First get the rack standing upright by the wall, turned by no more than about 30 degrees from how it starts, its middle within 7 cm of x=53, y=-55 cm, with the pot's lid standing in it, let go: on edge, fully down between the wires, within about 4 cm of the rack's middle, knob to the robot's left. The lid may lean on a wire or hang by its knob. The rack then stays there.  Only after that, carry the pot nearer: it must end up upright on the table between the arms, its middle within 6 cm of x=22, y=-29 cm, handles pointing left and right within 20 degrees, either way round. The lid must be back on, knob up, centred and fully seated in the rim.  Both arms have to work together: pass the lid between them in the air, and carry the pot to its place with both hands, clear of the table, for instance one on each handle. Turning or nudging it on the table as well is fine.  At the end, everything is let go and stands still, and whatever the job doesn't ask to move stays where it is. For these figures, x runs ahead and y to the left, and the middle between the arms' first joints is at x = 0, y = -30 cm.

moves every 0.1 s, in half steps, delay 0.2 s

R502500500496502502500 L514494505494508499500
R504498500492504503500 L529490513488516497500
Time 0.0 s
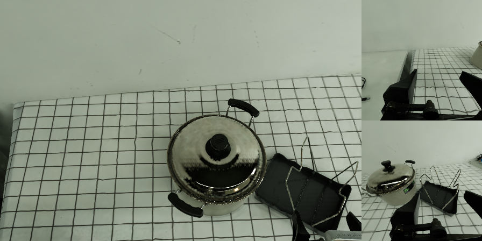C557 R568673305499535594600507499101 L418673290494531595600508503100

R506498501485506505500 L557476532478530496500
R508494499481508506500 L581460549473540493500
R512494499475512509500 L607452569469546493500
R516496500469516511500 L622450583466548495500
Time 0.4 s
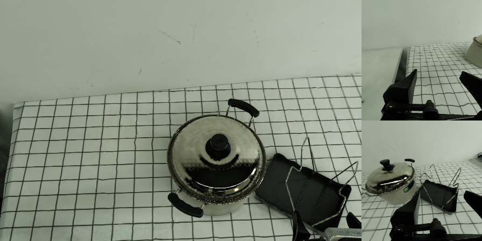C557 R568673305499539592600508498101 L424673292505541591600506492100

R518496500463518512493 L634456588468546497494
R522496500459522510493 L638462587472542499494
R522494502457524510478 L643470579476538502488
R522496502455524509481 L645476573478536504491
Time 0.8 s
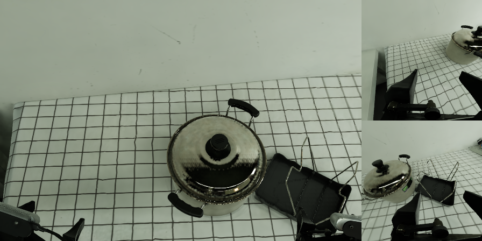C557 R570672305502555583598514488097 L443665305528558577594500466097

R522496500457526510474 L648478565481532506487
R522496500457526508483 L648482563483530508491
R520496500459524506483 L649478559489526507490
R516496500461522504491 L647478559491524507494
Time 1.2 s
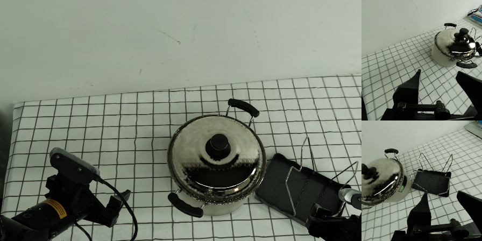C557 R573671305508574567595515472065 L467661318541567562585496447080

R514498499467520505494 L645480555495520508495
R514498497472520503500 L643480555497518508500
R512498499476516502500 L628484547499514506500
R512498499478514502500 L612488542502512504500
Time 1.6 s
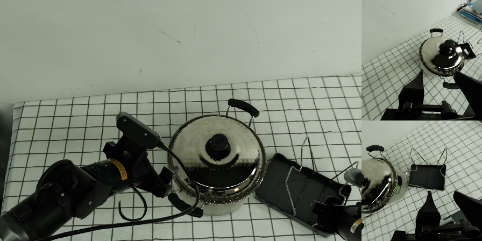C557 R574670305511586550590512458052 L492657328546571553577497437071

R512500499484510500500 L581494530502508504500
R510500499486508501500 L560496522500506502500
R508500499492506499500 L533500511
R504500498494504499500 L518500504
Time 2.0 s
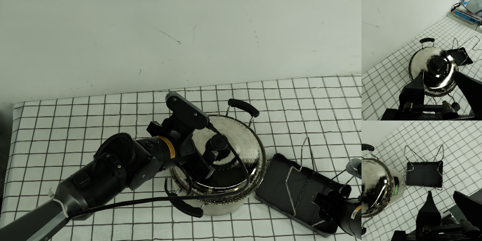C557 R576670305513591540587509451052 L509656336548572551573499432071

L508500497
L506500497
L506500497
L506500497
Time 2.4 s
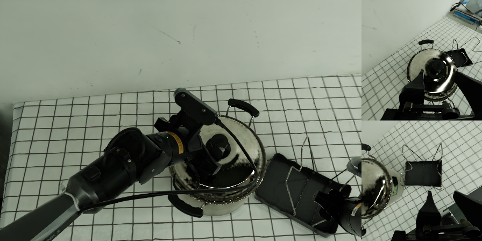C557 R576670305513592537586508450052 L511656337548572550573499431071

L506500499
L504500498
hold
hold
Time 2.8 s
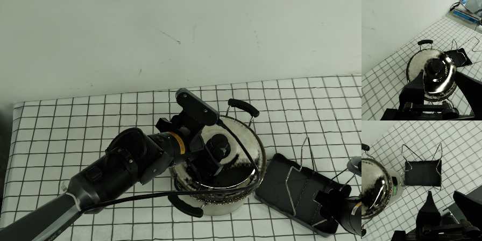C557 R576670305514592537586507450052 L512656337548572550572499431071

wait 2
R503514506500500500492 L511514509502500500495
R507528511502500500492 L522528516502502500495
R508546517502500500486 L536542526504502498491
R510556521504500500490 L543546533506502497494
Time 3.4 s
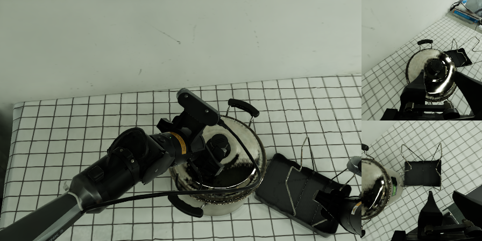C557 R576670305514592536586507449046 L513657337548573549572499431067

R508552521504500500489 L541540530509502495493
R508544519504500500494 L537532528509502495500
R505526513 L524514519506502497500
R503514506 L513500513504502496500
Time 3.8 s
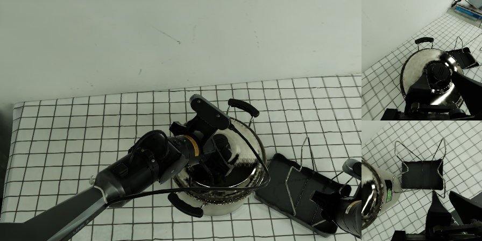C557 R578678308514592537585507448031 L518666341548572549572500430058

R502506502 L505492507
R500506500 L503490506
R500506500502500500471 L503490506504500496460
R500506500502500500471 L503490506504500496460
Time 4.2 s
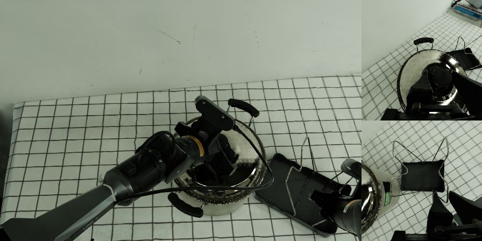C557 R578680309515592537585508448030 L520668342549572550571500430056

R500504500502500500486 L502492504502500498460
L502494504502500498466
L502494504502500498466
L502494502502500498466
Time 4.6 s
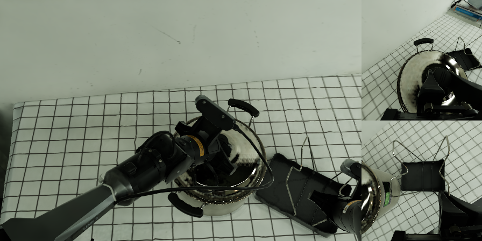C557 R578680310514591538585508449003 L520668342549571550571500430035

L502494502
L502494502
L500496502
R500504496 L500496502
R500504496
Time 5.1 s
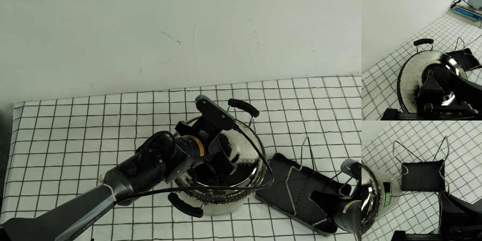C557 R578680310514591539585508449003 L521668342549571550571500430035

R500504496
R500504496
R500502496
R500482500 L500478500
R502462502 L500458500
R520454540500494500499 L501418506497498494490
R538452580500488500499 L501384512491494487490
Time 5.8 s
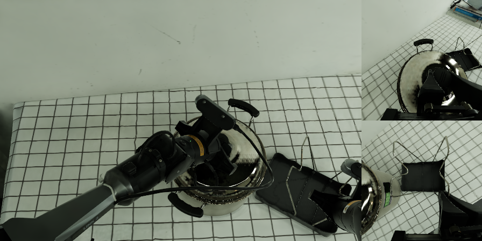C557 R579680310515591538585508448003 L521667343549571550571500430035

R537458630506480501499 L501380532479488466490
R528466662510474501499 L497398548465482452490
R502472675510472501499 L496434558456478443490
R480472679512470501499 L498462558452478441490
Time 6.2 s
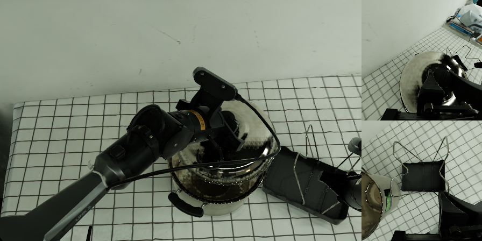C557 R584677321512593534589505454003 L522648347556566550573488433035

R458472677510470503499 L505474553450480437490
R440472673510470503499 L511474549450480435490
R435472664510470503499 L513472546452480435490
R434474652508472503499 L516470544454480435490
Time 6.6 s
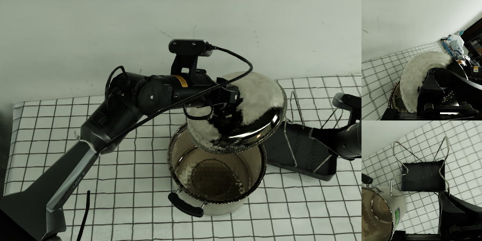C557 R583677347506593536595506469003 L522641359570555545571450451035

R446494615506478503499 L516470536460480440490
R455512584506484503499 L515472532465482446490
R469520547504492502499 L514476520474488459490
R479518530506494503499 L511480513479492468490
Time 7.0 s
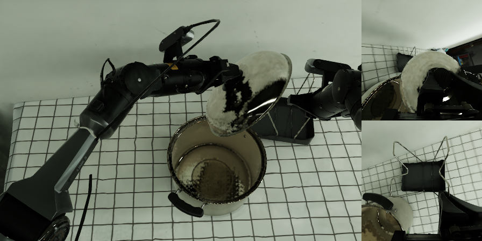C557 R575678369501593538598506482003 L523638368580540544554420475035

R484512516504496502539 L508484503488498481490
R485506509502496502539 L504486498493500489490
R485500505500498502528 L503488494497502494490
R485492505502498502508 L503488492
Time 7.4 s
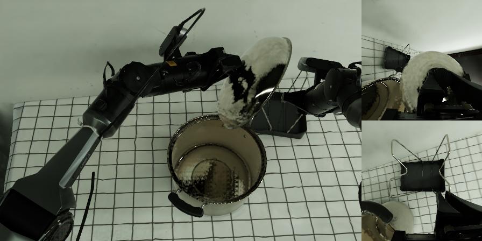C557 R573681374500592539598507484023 L525637371583532546542411486035

R485492507 L503488492
R485492507 L503490492
R487492505 L503492492
R491492505 L501494494
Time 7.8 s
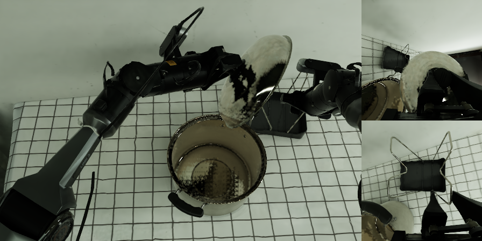C557 R573682374500592539599507484040 L525637371583531546541410487035

R498492504 L501494494
R500494502 L501496494
L502496496
L502498496
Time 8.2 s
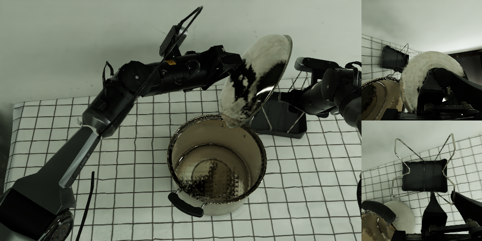C557 R572681374499592540599508485040 L525636371584531545540409487035

hold
hold
hold
R509498495496498500480
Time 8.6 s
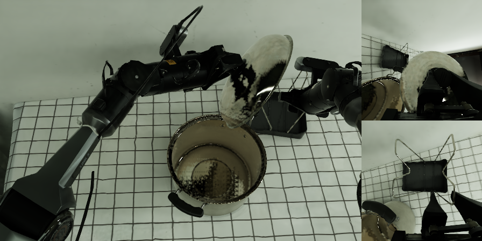C557 R572681374499592540599508485040 L525636370584530545540409487035

R519496492494498497480
R515498493494498497469
R515500495496500498479
R510502497498500498493
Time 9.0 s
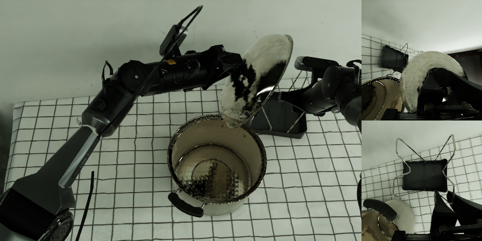C557 R572680374498592539599508486015 L525636370584530545540409487035

R508504497
R508504497
R508504499
R504492498
R500482500
R490484503
R479488508
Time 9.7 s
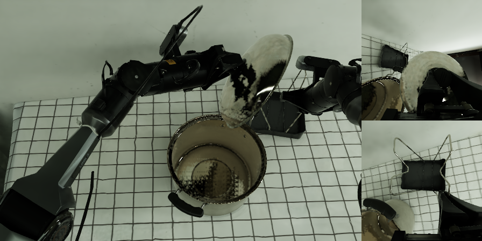C557 R572680374498593538599507486003 L525636370584530545540409487035

R481502508
R485514509
R491514507
R493512505
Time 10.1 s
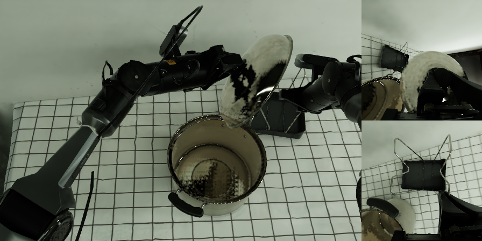C557 R571679374499593536599507485003 L525636370584530545540409487035

R494510503500500500539
R494508501500500500539
R494508501500500500528
R494506501500500500508
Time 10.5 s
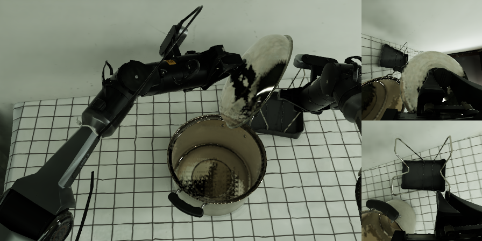C557 R571680374499593537599507485022 L525636370584530545540409487035

R494506501
R496504500
R500502500
hold
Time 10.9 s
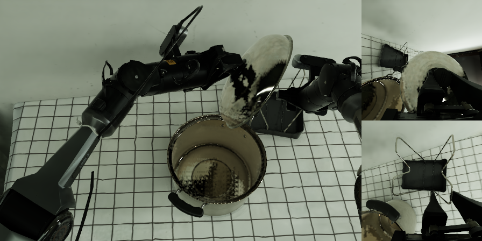C557 R570680374499593537599507486040 L525636370584530545540409487035

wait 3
R501482492
R502462484
R501426474504512517500
R499394468509524533500
R493374469514540558500
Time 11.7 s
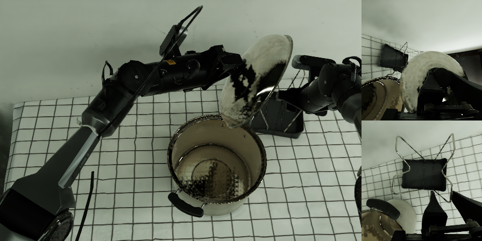C557 R570679373499593537599507485040 L525636370584531545540409487035

R489370473517548574500
R480372476517548586500
R474372479519544590500
R468370481518540594505
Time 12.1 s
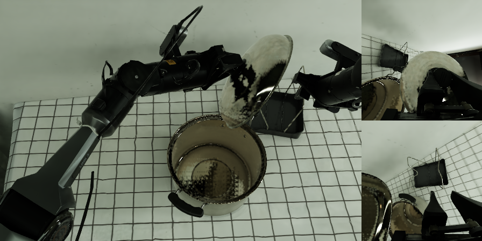C557 R570662369481587545587536466040 L525636370584531545540409487035

R462372480518534596505
R454370481518530596500
R449370483518526594500
R445382484517522586500
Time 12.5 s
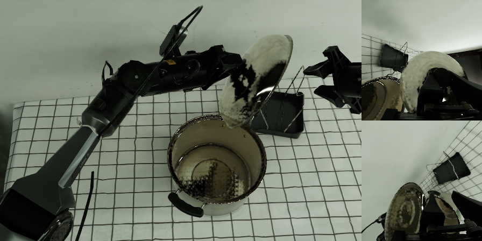C557 R566643367455566561548575455044 L525636370584531545540409487035

R443394484514518576500
R451416487510514557500
R459432492508510543500
R473456493508506525500
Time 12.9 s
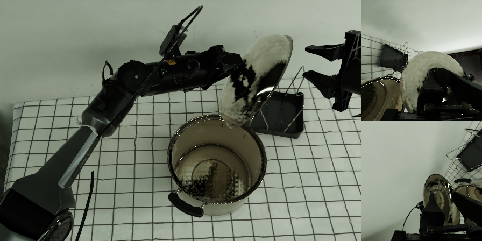C557 R558627365441537572504590456044 L525636370584530545540409487035

R483472494507502515500
R490480495505500507500
R492482495
R493482493
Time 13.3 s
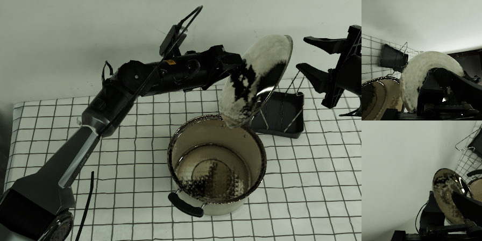C557 R555622365440529575490590458044 L525636370584530545540409487035

R493482493
R494484495
R496490496
R496494498
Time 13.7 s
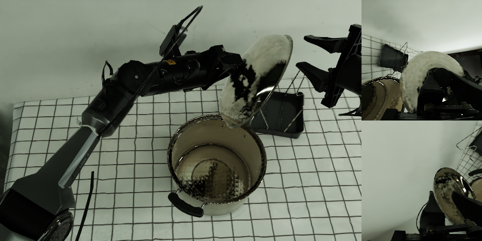C557 R555621365440527576489590459044 L525636370584530545540409487035

R498496498
hold
hold
hold
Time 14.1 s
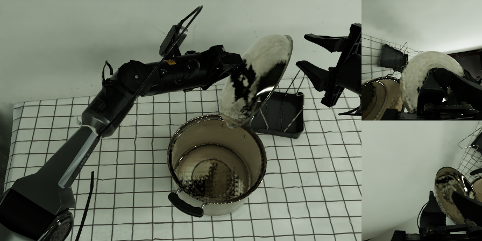C557 R555620364440526576489591460044 L525636370584530545540409487035

R488502515
R479504530
R471508547502502502490
R469516563500504504490
R476518562500506502490
R478516554498506502495
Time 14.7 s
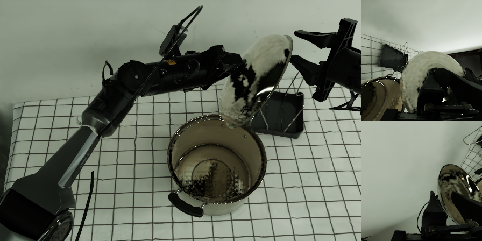C557 R550620368438525575489591461038 L525636370584530545540409487035

R490512535
R498510522
R503508512
R505508511
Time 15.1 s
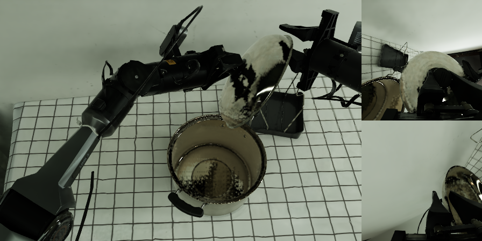C557 R546621374439524576489591461031 L525636370584530545540409487035

R505508511498502502470
R505508511498502502470
R505508509498502502484
R504504504498502502494
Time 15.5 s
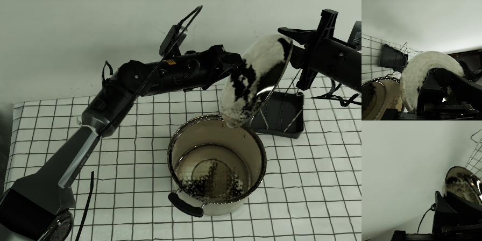C557 R545621375439525576489592461012 L525635370584530545539409487035

R502504504496502504495
R502504504498502504495
R504502502
R504502502
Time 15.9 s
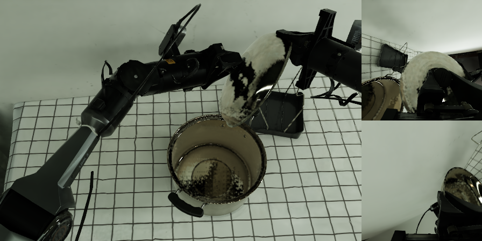C557 R545622375439525576490592462007 L525635371584530546539409488035

R504502502
R502502502
R502502500
hold
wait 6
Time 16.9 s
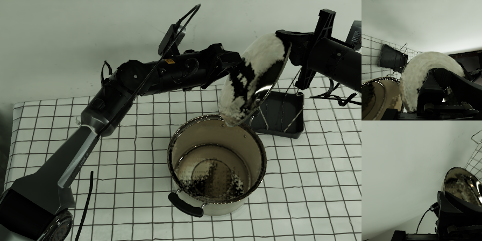C557 R545622375439525576489592461007 L524635371584530546539409488035

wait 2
L500500498500500500531
L500500498500500500531
L500500498498500500525
R496490496507496493495 L498504504490496495506
R493486493509494493495 L495506508488494495500
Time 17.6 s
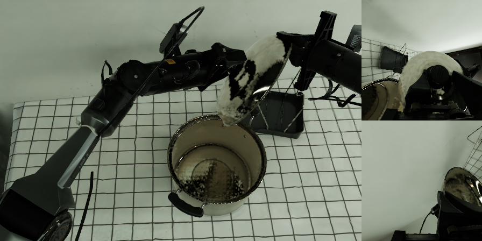C557 R546624376441526576484589458007 L525635370584530545541411482062

R495486493507494493495 L495506510490494495500
R494488495507496495495 L495504508494496497500
R494488495504498496495 L478498498
R496492496 L463494488
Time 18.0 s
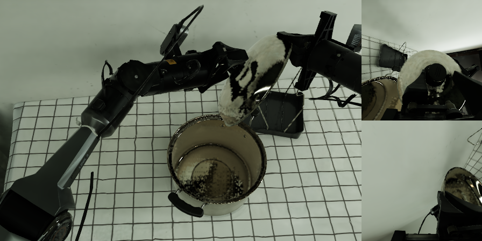C557 R546624376441525576486590459007 L525634369584530545540409486065

R504490500505496490495 L446504454502502516506
R510488505506496483495 L435514427507504531506
R525486515511494467495 L442542396510512555514
R538492524512494457495 L450568376515518572511
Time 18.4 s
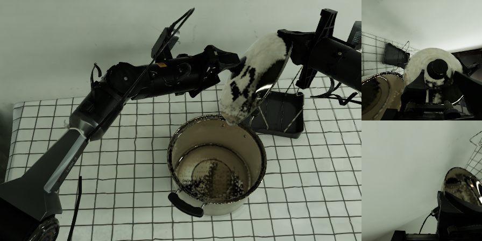C557 R546622376441525576489592462007 L519635365583534544544411487069

R550506537514492443495 L458588363514522582516
R556518544515490435495 L458596359510524583511
R556556562509492437495 L456598361506524581513
R552588578502494444495 L452596364504524579508
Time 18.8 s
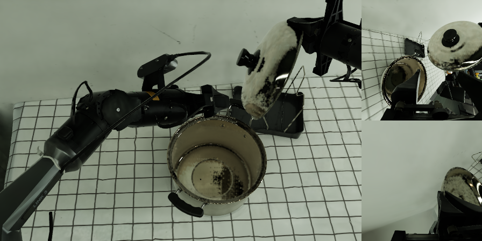C557 R551618380443532576514595471007 L511643345569560541571435474088

R540614584492496463495 L451598368503522573505
R527622585486498478495 L453598373501520570500
R517608572485502488495 L457592391504518563500
R512590564489502493495 L461582410506514555500
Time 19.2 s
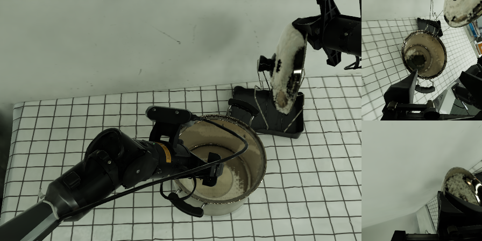C557 R558630391449546573540588473007 L505658322544583534587470461099

R505564547493502493495 L466564436508510543500
R504548539496504496495 L472548455509508533500
R502528524 L480528476506504519500
R502514516 L487514489503502510500
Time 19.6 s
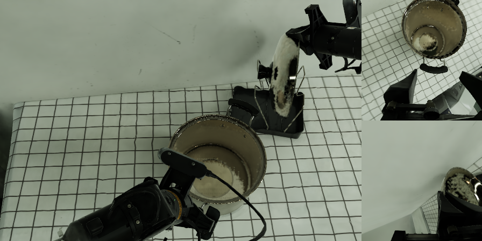C557 R560644399451553569543584466007 L500670307522592534588496453100

R501508510 L490508497
R501506508 L492506497
R501508508 L492504497
R501508508 L492504497
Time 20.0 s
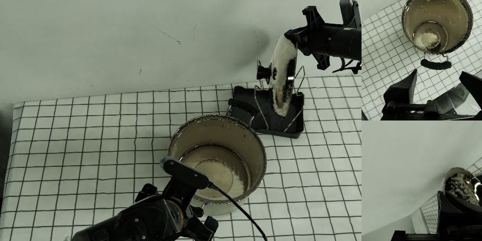C557 R560646401451553569543584466007 L499672306518592535588502452100

R501506506 L494504497
R502508504 L496504498
R502506502 L498504498
hold
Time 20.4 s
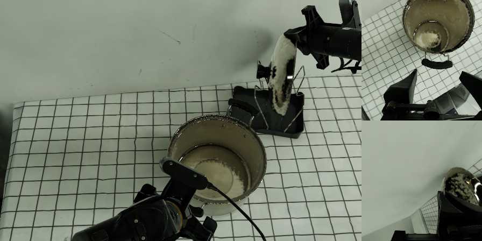C557 R561646402452553570543584466007 L498673305517592535587503452100

hold
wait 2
R496520500
R492540499
R494552499
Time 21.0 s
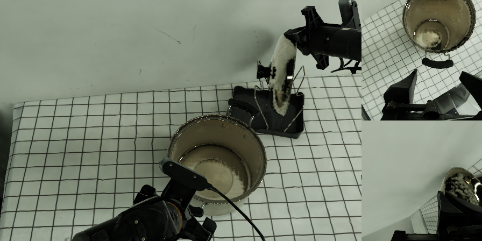C557 R561647402453553570543583466007 L498673305516592535587503452100

R496552500502500504495
R500540500501500506495
R502532500503500506495
R500518500
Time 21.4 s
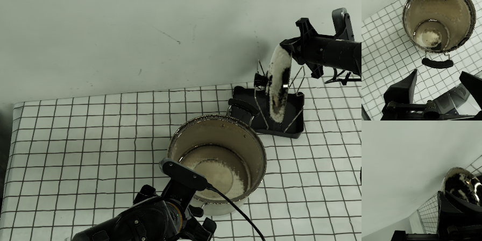C557 R560655401453554570543583465007 L498673305516592535587503452100

R500508498
hold
R502504498
R502504498
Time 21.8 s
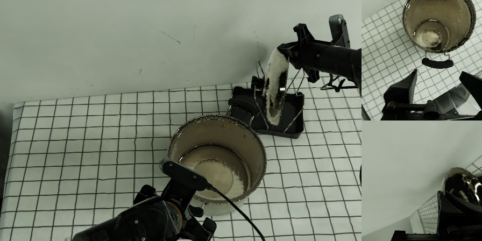C557 R559658402452552571542584467007 L498673305516592535587503452100

R502504498
R502504498
hold
hold
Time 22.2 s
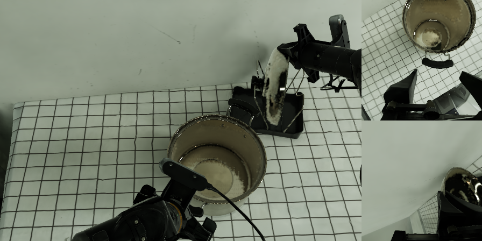C557 R559658402452551571542585467007 L498673305516592535587503452100

hold
R500502498498500500535
R500502498498500500535
R500502498498500500526
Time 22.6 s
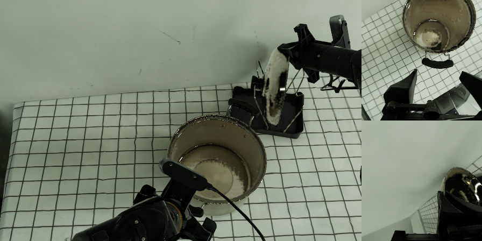C557 R560658402452551571541585467011 L498673305516592535587503452100

R500502498498500500506
hold
hold
hold
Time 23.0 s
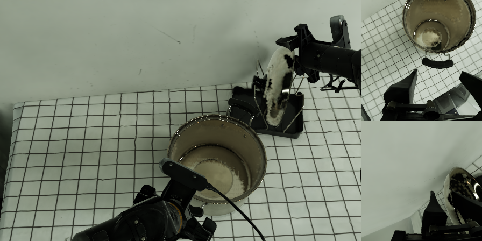C557 R560658402452551571540585466040 L498673305516592535587503452100

R515494487
R531486475
R551472453505494490500
R561462438510490481500
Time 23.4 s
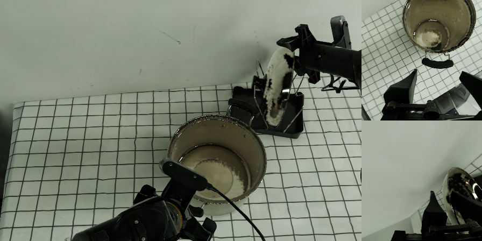C557 R561658401452552571540585465040 L498673305516592535587503452100

R539458432519474456500
R513460431525462434500
R485468434526448420500
R470474437524442418500
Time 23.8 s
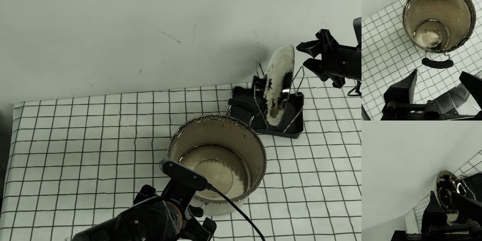C557 R570652392454554571554580473040 L498673305516592535587503452100

R458484441520438420500
R445490444518434421500
R435502447514430423500
R431510449510426425500
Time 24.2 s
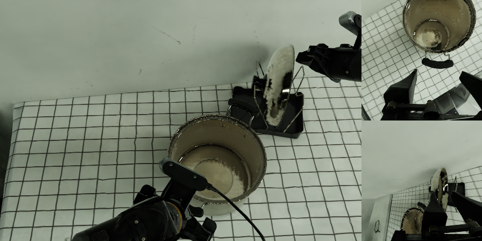C557 R566647382459564565586550505040 L498673305516592535587503452100

R420526454503422428500
R414534461499420432500
R407556470497420435500
R406578480494422437500
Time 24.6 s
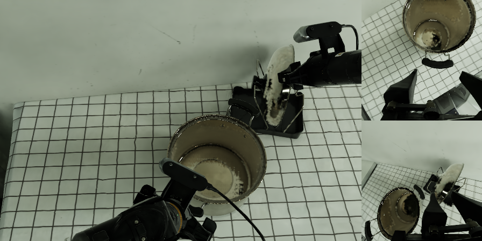C557 R555650374464578551589513544040 L498673305516592535587503452100

R420592492498430443500
R434590499501438450500
R455568505506454464500
R471550509507466475500
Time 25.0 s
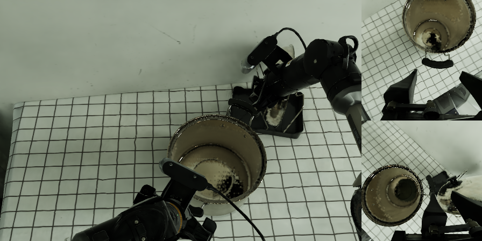C557 R540661370473590535562488577040 L498673305516592535587503452100

R485530509505480486500
R491516507505490492500
R493510505
R494508503
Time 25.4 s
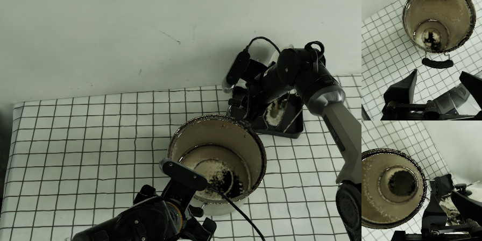C557 R536668370479592533546479587040 L498673305516592535587503452100

R492508503
R492506503
R494504503
R496504502
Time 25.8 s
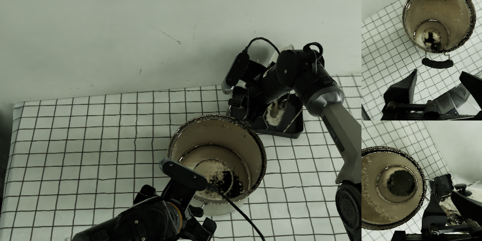C557 R536669370480592534545478587040 L498673305516592535587503452100

R498504500
hold
hold
hold
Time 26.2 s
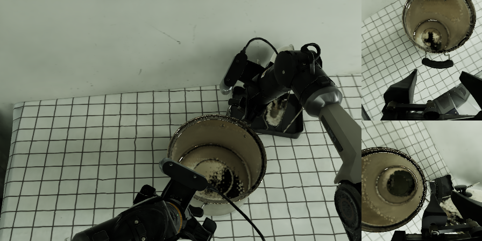C557 R535669370479592534545478587040 L498673305516592535587503452100

hold
R499514506 L505508509
R497526512 L510516519
R496542518 L515524532500502500500
R494550521 L520530540
R494544519 L520524538
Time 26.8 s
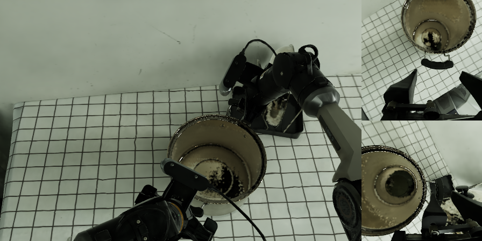C557 R535672371480592534544478587040 L499674306516592535587503451100

R494536517 L519520532500504498500
R495518512 L514510522
R495506506 L511502513
R496500502 L507498507
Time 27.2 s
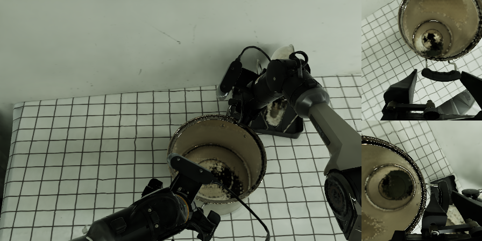C557 R535680374481592534544478587040 L501679311516592535587504450100

R496498500 L506498505
R496498500500502502460 L506498505498498498460
R496498500500502502460 L506498505498498498460
R498496502500502502475 L504498504498500498460
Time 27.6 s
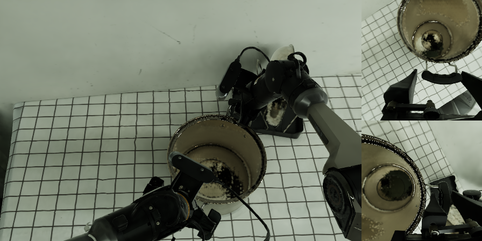C557 R535680375481592534544477587033 L501679312516592535586504450093

R500496500500500502478 L502500504500500498460
R500496500500500502478 L504500502500500498460
R498496500500500500478 L504500502500498498460
R496496500
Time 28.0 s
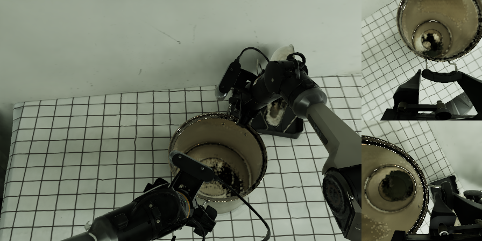C557 R535681375481592534545478587024 L501679312517592535586504449081

R498496500
R498496500
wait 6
R500476498 L500478500
R500454498 L500458500
R497440474500514502490 L469442493500514500490
R494432445502528502490 L433432483502530502490
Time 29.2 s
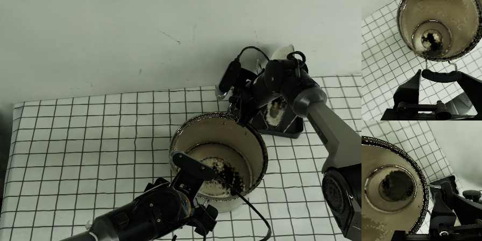C557 R535680375481592534544478587024 L502678312517592534587502450081

R488448418502542504490 L404450480502542502490
R484470404502546502490 L392472477502548502490
R482490400502546502490 L396490479502548502490
R480496401502544502490 L403498484502546500490
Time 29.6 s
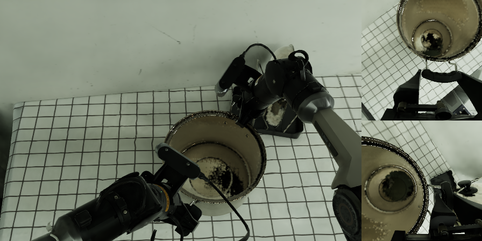C557 R535672367487593536557478579024 L493670310523592531578502437081

R480496405504542502490 L413498489504544500490
R478496405504540500490 L418498492504542498490
R476498403504540500490 L422498492504542498490
R472500399504540500490 L425496490502542498490
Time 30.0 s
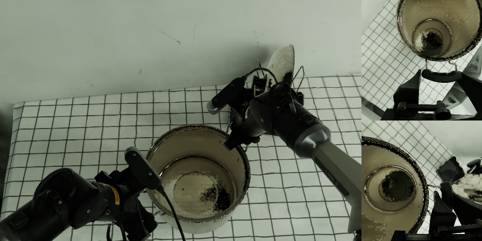C557 R533671351497593538576477561024 L477670307530593523559501419081

R469500394502540500490 L429496489502542498490
R467500392502540500490 L431494489500542496490
R468508402504536500490 L443502490500536496490
R469518412504532502490 L453510491501532494490
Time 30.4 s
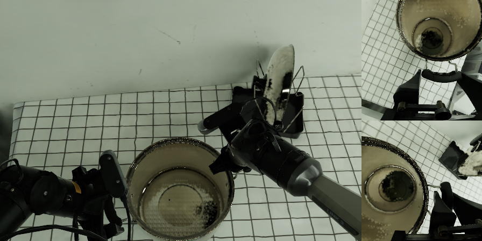C557 R529671335508592538588476540024 L464671306534593515537502407081

R478532441504518500490 L473524493501520494490
R485544466502508500490 L488536495501510494490
R493544487 L500536496499502494490
R494540501 L504532498
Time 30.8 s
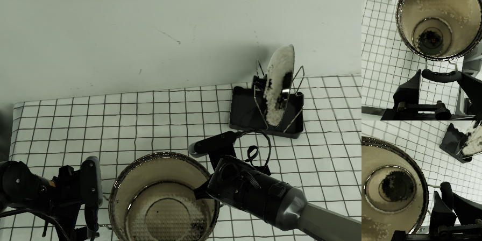C557 R525674321515592537594476523024 L455675305536593509518502402081

R493528505504494500520 L504518500500496496520
R493516507504494500520 L504506500500496496520
R491508505504494500516 L502500498498496496517
R499508506 L501504486
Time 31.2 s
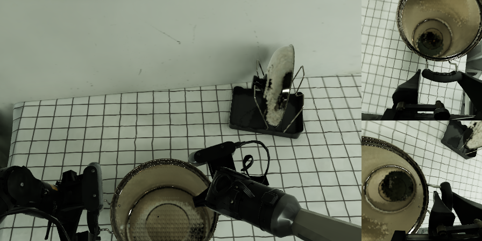C557 R524679320515592536595476521034 L455679306538592510518503402091

R503510506 L502504480494504499500
R503510506 L502504480494504499500
R504508504 L502506480494504499500
R504506504 L502504482494504499500
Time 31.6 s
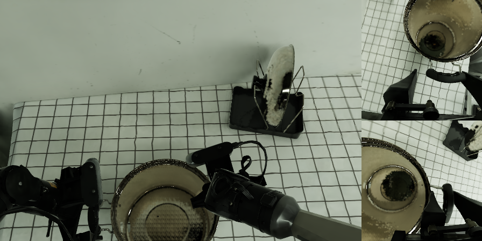C557 R523679320514592538594476523042 L455679307538592512521504402100

R502506502 L501504486
R502504500 L501502490
L501500494
hold
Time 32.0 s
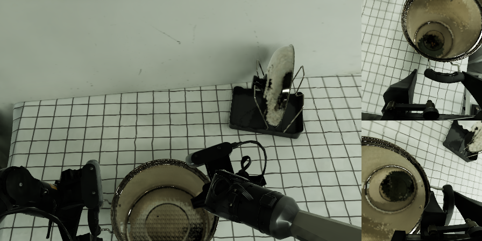C557 R524680321514591539594475524042 L455679306539592510520502402100

hold
hold
hold
R497484492 L486488499
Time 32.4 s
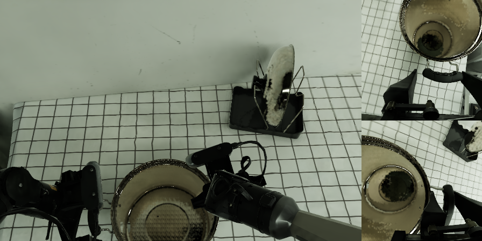C557 R524680321515591538594475524042 L455680305539592509520502402100

R494466483500500502500 L474476495
R507434495501508514500 L474456501501488494500
R517406506499516528500 L481440512501476488500
R548402541500532542500 L517430534499454472500
R577410570499546552500 L549428549494438459500
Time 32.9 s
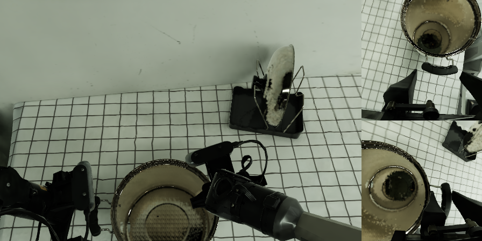C557 R523675320512592538595478522042 L452676304540591510522501403100

R596426586500552558500 L574424562489428451500
R599432595502550561500 L583420569485426446500
R594438600508546563500 L587414577480426444489
R594440606512544564500 L588412581476430441489
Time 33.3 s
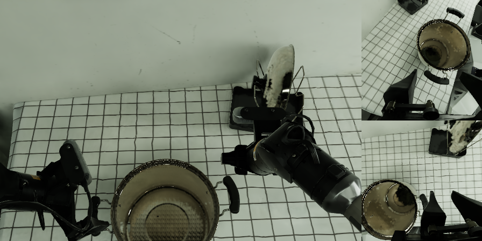C557 R537664331497594535600505495042 L459665310553582520550488414100

R589450614515538566500 L592412584470436441484
R586458621519536566500 L596410586468440440490
R577462631525532567500 L597410588466446442487
R572464640529530567500 L597410588468452442492
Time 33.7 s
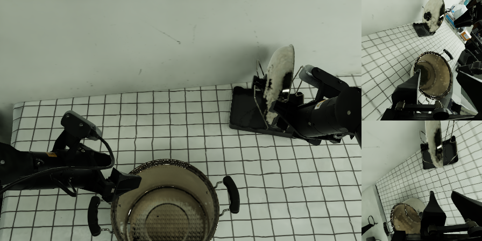C557 R554657348476588542587539469042 L474652321567567531569458441083

R560468645533526566500 L596416588469456445494
R551470648534526562500 L594420586471458445500
R533474634533524552500 L579430576475462449500
R522476619528522543500 L567438567479464454500
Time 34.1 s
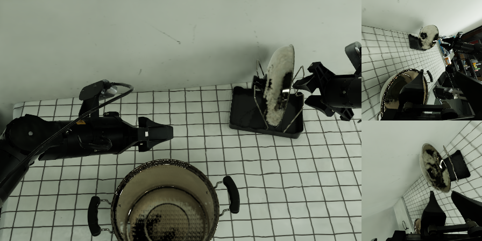C557 R566656370455569557559571461042 L490638334577551538563429469071

R511478590523518531500 L547454551484472464500
R507478569518514522500 L532464539489478473500
R502476540513508511500 L517476528494486483500
R498474522512502505500 L508484519499490492500
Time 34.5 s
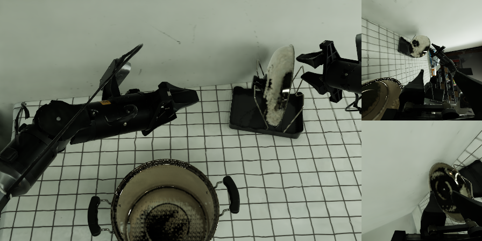C557 R569657388450551570536586463042 L500630342580539546548413489071

R497474510510500503500 L505490515500494496500
R497476506508498501500 L503492512
R495478506508498501500 L503492512
R496478504508498499500 L501492512
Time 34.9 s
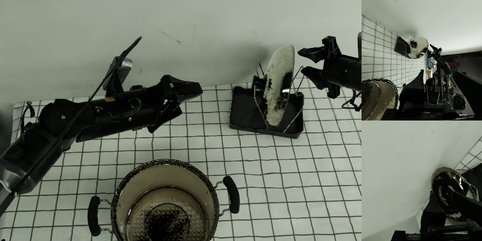C557 R570656391450548573531588464042 L502629344580536547544411493071

R498482504506498499500 L501494510
R498486502 L501498506
R498488500
R498494500
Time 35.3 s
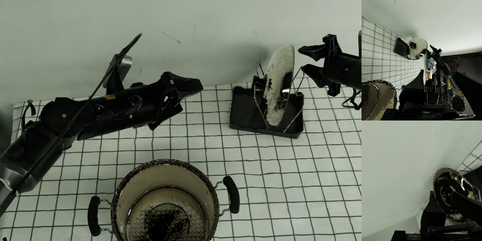C557 R570655392450546573531589466042 L502628345580535549544410493071

R498496500
R498496500
R498496498
R500496498
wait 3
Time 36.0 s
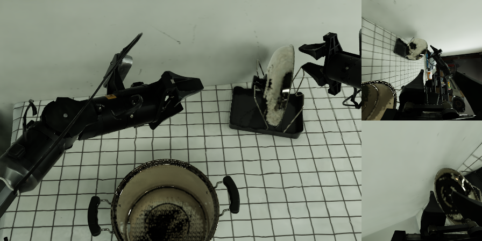C557 R570654392450546574532589466042 L502628345580535549544410493071

hold
R489506513
R477510528500500502500
R467518545502500502492
R464530557500502504492
R468534553497502506492
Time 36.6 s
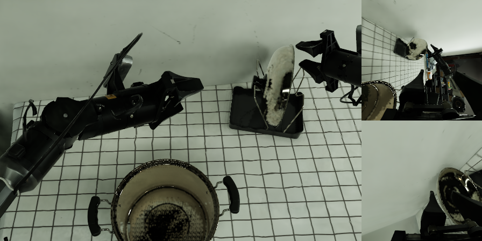C557 R567653394449544574532589469041 L502628345580535549544410493071

R475532546
R487524529
R496518516
R501514508
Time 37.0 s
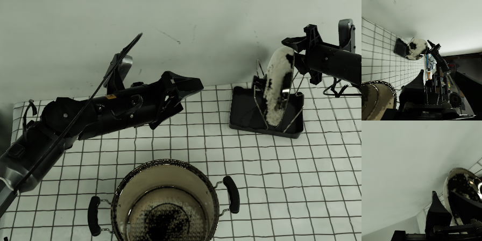C557 R561656402448543574531590469032 L502628345580535549544410493071

R503512506
R503512506498504502469
R503512506498504502469
R504512504498502502483
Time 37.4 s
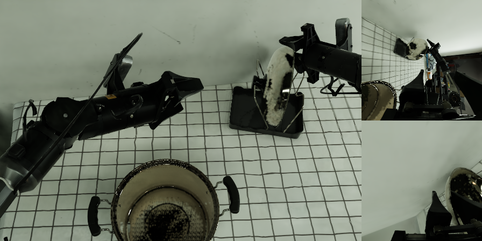C557 R561657403448543574531590469025 L502628345580535549544410493071

R504506502500502500495
R502504502500502500495
R500504500500500500495
R502504500
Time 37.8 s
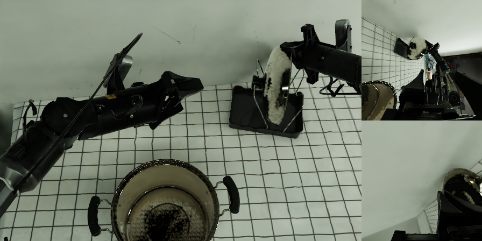C557 R561658403448543574530590468007 L502628345580535549544410493071

R502504500
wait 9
R496480500498498496495
R494460499497498494495
R495424493497496490495
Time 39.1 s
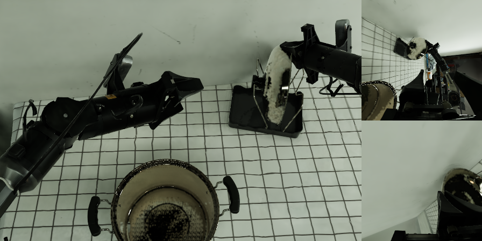C557 R561658403448543574530590468007 L502628345580535549544410493071

R494392483499496488495
R492370441508496497495
R488356398518498502495
R473356369518500518495
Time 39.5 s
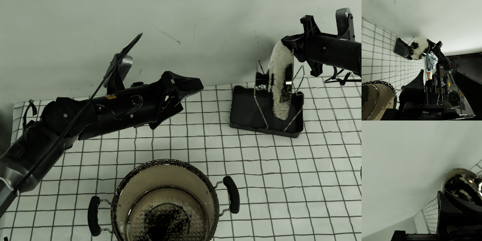C557 R561652403450549571537587467007 L502628345580535549544410493071

R464364360515502532495
R438388361496502554495
R415410365483502571495
R406434378474500574495
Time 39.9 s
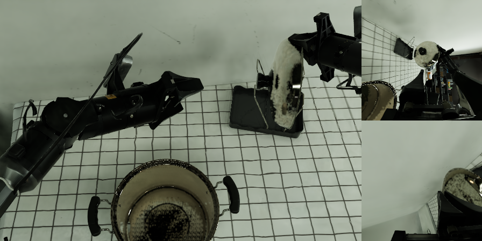C557 R556634384446541574531591472007 L502628345580535549544410493071

R409446390475500572495
R424456416480500556495
R442460434485500545495
R468464461493500529495
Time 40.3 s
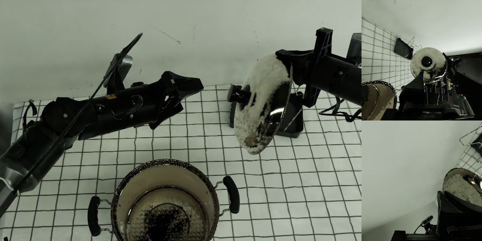C557 R544627366435530570499592460007 L502628345580535549544410493071

R484468476498502520495
R491470487501502512495
R493472489501502510495
R495472489501502510495
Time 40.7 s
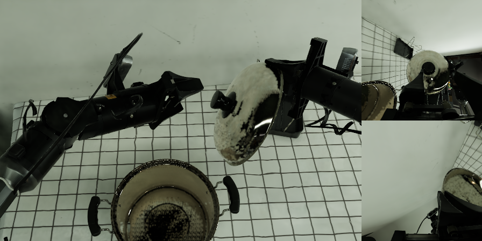C557 R539626361432526569489589455007 L502628345580535549544410493071

R497472490501502510495
R497476492501500508495
R497486494
R496492496
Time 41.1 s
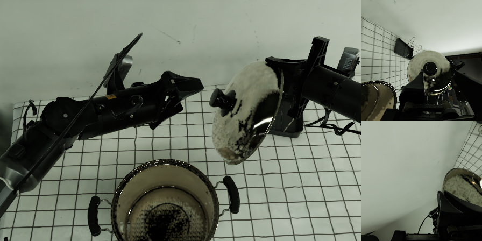C557 R538624360432524569486589456007 L502628345580535549544410493071

R498494498
R498498498
hold
hold
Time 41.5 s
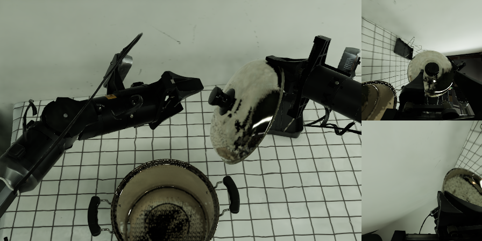C557 R538623359431523569485588456007 L502628345580535549544410493071

hold
hold
L516508502502494496500
L534518501505488494500
L555530514503486492491
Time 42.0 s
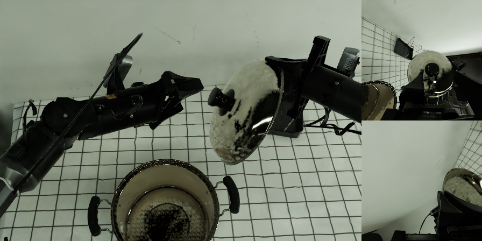C557 R538622359431523569485588456007 L502628345580535549544410493071

L566538525501488492491
L557536532499492494490
L545524533498494496494
L524506523
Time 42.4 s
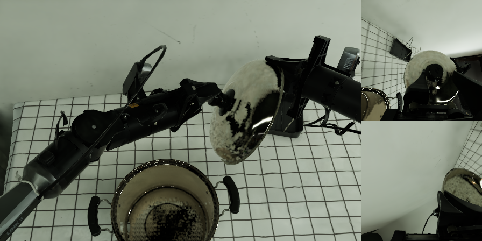C557 R538622359431522569485588456007 L511633347578531554542409493061

L511496511
L502494504
L500494502
L500496502498498498460
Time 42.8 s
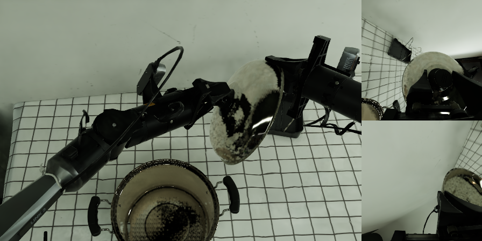C557 R538622359431522569485588456007 L516635350577531555541409493057

L500496502498498498460
L500496502500500498460
L498502502500500500465
L498502502500500500465
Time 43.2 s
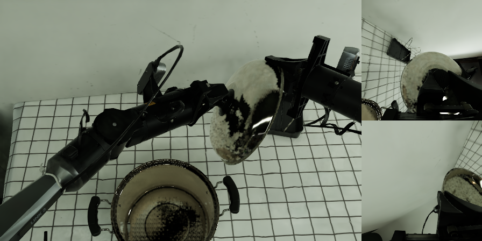C557 R538622359431522569485589456007 L516634350577530556541409493036

L498502502500500500465
hold
hold
hold
hold
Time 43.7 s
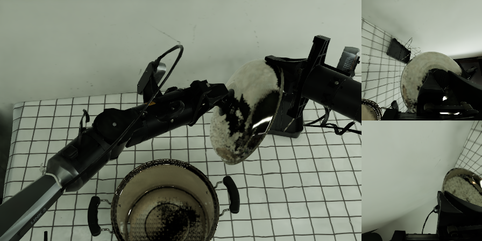C557 R538622359431522569485589456007 L516634350577530556540409493036

R500500500500500500534
R500500500500500500534
R500502500500500500525
R500506500500500496506 L500492498
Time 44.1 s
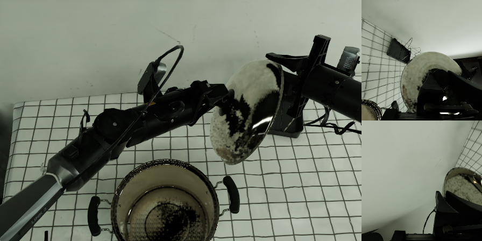C557 R538622359431522569484588456025 L516635351577531555541409493036

R500508500 L500486498
R502508500 L500486498
R504506500 L500488498
R515506493 L500488498
R524504486 L500488498
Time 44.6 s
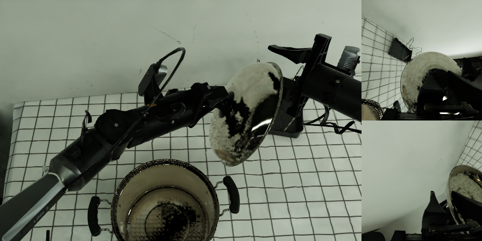C557 R538621359431521569483588456040 L516637351577532555542409494036

R545504472 L491490491508504505490
R558504462 L484492482515510512490
R555518437484502502500 L469500465530522525490
R543532418471504505500 L459512452539530536490
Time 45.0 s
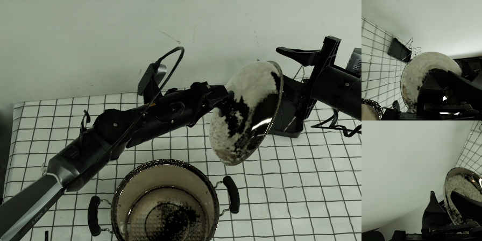C557 R542621357431521570483589457040 L516635350577531555542409492036

R504552406455506509500 L452520437548538543490
R473566407445508510500 L449522426551542547490
R455574409438510512500 L450524418553546550490
R449574412438510514500 L450526416553546550490
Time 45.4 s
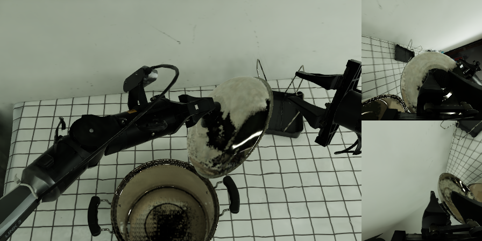C557 R547625344433529568480581445040 L508635343579534550555423466036

R448574414438512514500 L451530413555546550490
R450574418438514512500 L449536408555546552490
R455568427443514510500 L449544406555546552490
R461562434449514509500 L449552406553544552490
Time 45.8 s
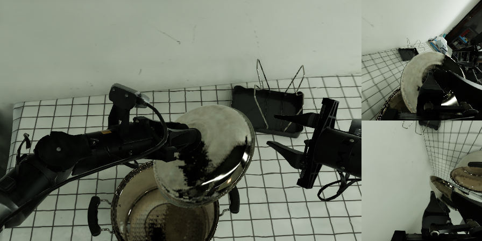C557 R538635328432546557474558423040 L500637329581541542558455432036

R469552447457514508500 L458572421544536543490
R474544455463512506500 L466588436535530534490
R483534470473510505500 L480582464520518520490
R488526479479508504500 L492566483511508511490
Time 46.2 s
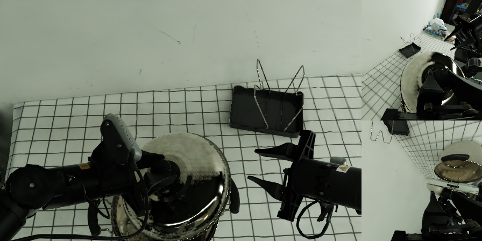C557 R530644316432557546468534411040 L492644314578551536547491412036

R495518491488508501500 L498538498
R500512498492506499500 L500520502
R504508502496506500500 L502512502
R504508504 L502512500
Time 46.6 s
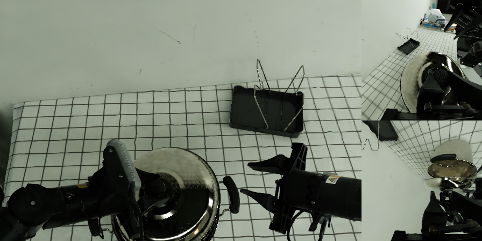C557 R528647312432560542466525409040 L490653310577553536541502409036

R504508504 L502512498
R504508504 L502512498
R502506504 L500512498
R502504502 L500510500
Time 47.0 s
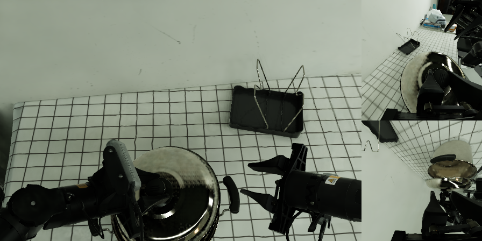C557 R528647312433561542465524410040 L490653311577553536542502409036

L500506500
L500504502
L500504500
hold
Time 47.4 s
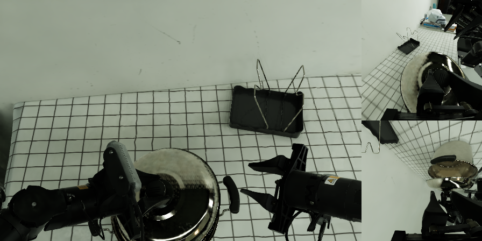C557 R528648312433561543464524410040 L490654310577553536542501409036

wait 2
L500514502496500502490
L498526504494500503490
L498534504496500504490
L498534502
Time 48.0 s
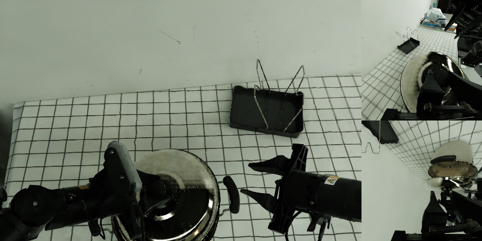C557 R528648312433561543464524410040 L490655311576554535542500409036

L498528500
L496520502
L492512499
L488510497
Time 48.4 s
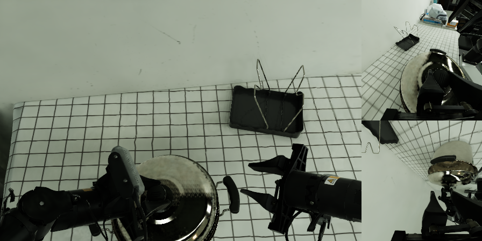C557 R528648312433561543464524410040 L490660311576556534542499409036

L483512494
L479512492
L483516492499502506490
L487518493497502510490
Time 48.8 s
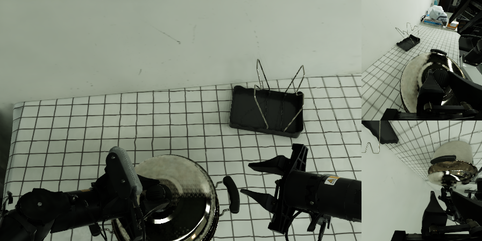C557 R528648312433561543464524410040 L489660311576554535543499410036

L492524495495502514490
L496532496492502517490
L500534500492502519490
L504536500492502521490
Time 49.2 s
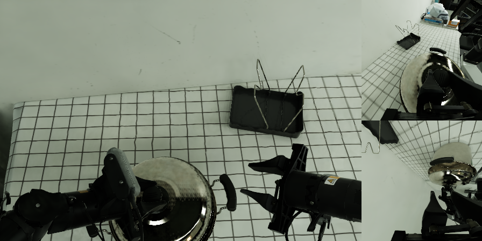C557 R528648312433561543464524410040 L488661310574557535543499410036

L504536500492502519490
L502536500492502517490
L502532500492502515490
L500528500495502514490
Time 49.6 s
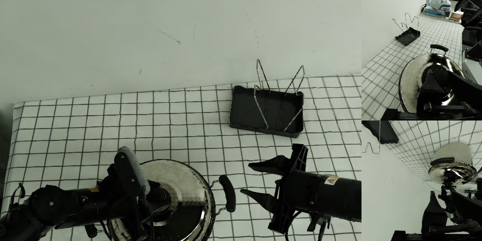C557 R528648312433561543464524410040 L490664311570563533543499410036

L500520500495502512535
L500512498497502508535
L498504498497502506530
L500492498500502504510
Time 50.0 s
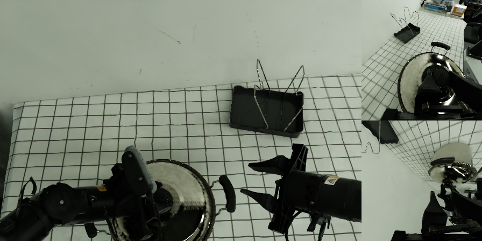C557 R528648312433561543464524410040 L490666311567567531543499410050

L500492498
L500496496
L498498496
L498498496
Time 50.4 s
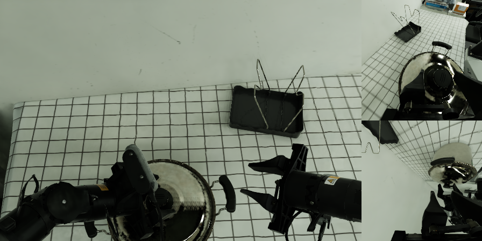C557 R528648312433561543464524410040 L490666312566568531544499410070

L500498496
hold
hold
L490486495
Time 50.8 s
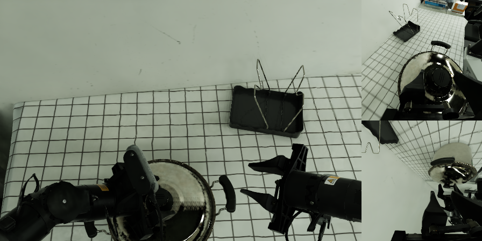C557 R528648312433561543464524410040 L490666311566569530542499409070

L483470492
L467444487500500500506
L454426481500500500506
L450422481498498500506
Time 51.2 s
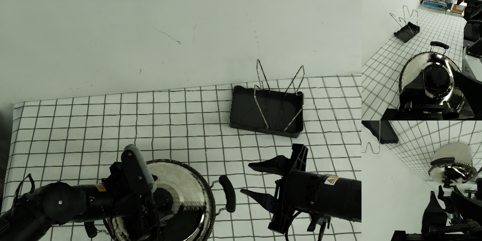C557 R528648312433561543464524410040 L489663310566569530542500409071

L452426479
L461444486
L471460489
L483480494
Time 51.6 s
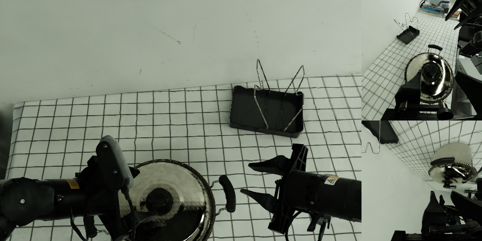C557 R528648312433561543464524410040 L482650307566569530541499409078

L490492499
L496498502
L496498504
L498498504
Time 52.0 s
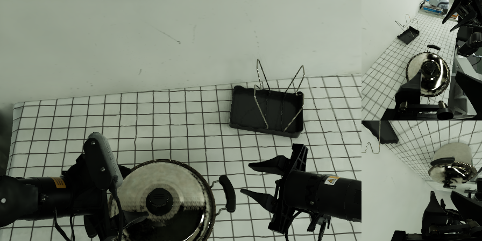C557 R528648312433561543464524410040 L479646305566569529541499409078

L498498504
hold
hold
hold
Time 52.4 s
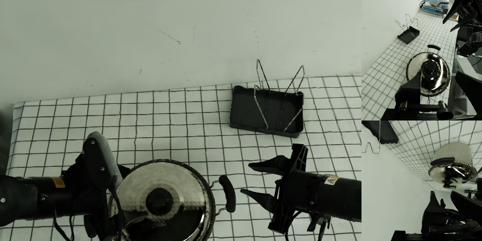C557 R528648312433561543464524410040 L479646305566569529541499409078

hold
hold
hold
hold
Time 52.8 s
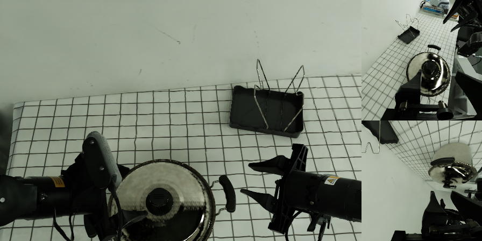C557 R528648312433561543464524410040 L479646306566569529542499409078

hold
hold
hold
hold
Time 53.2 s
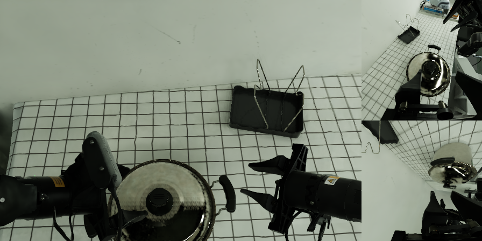C557 R528648312433561543464524410040 L479646306566569529542499409078

done
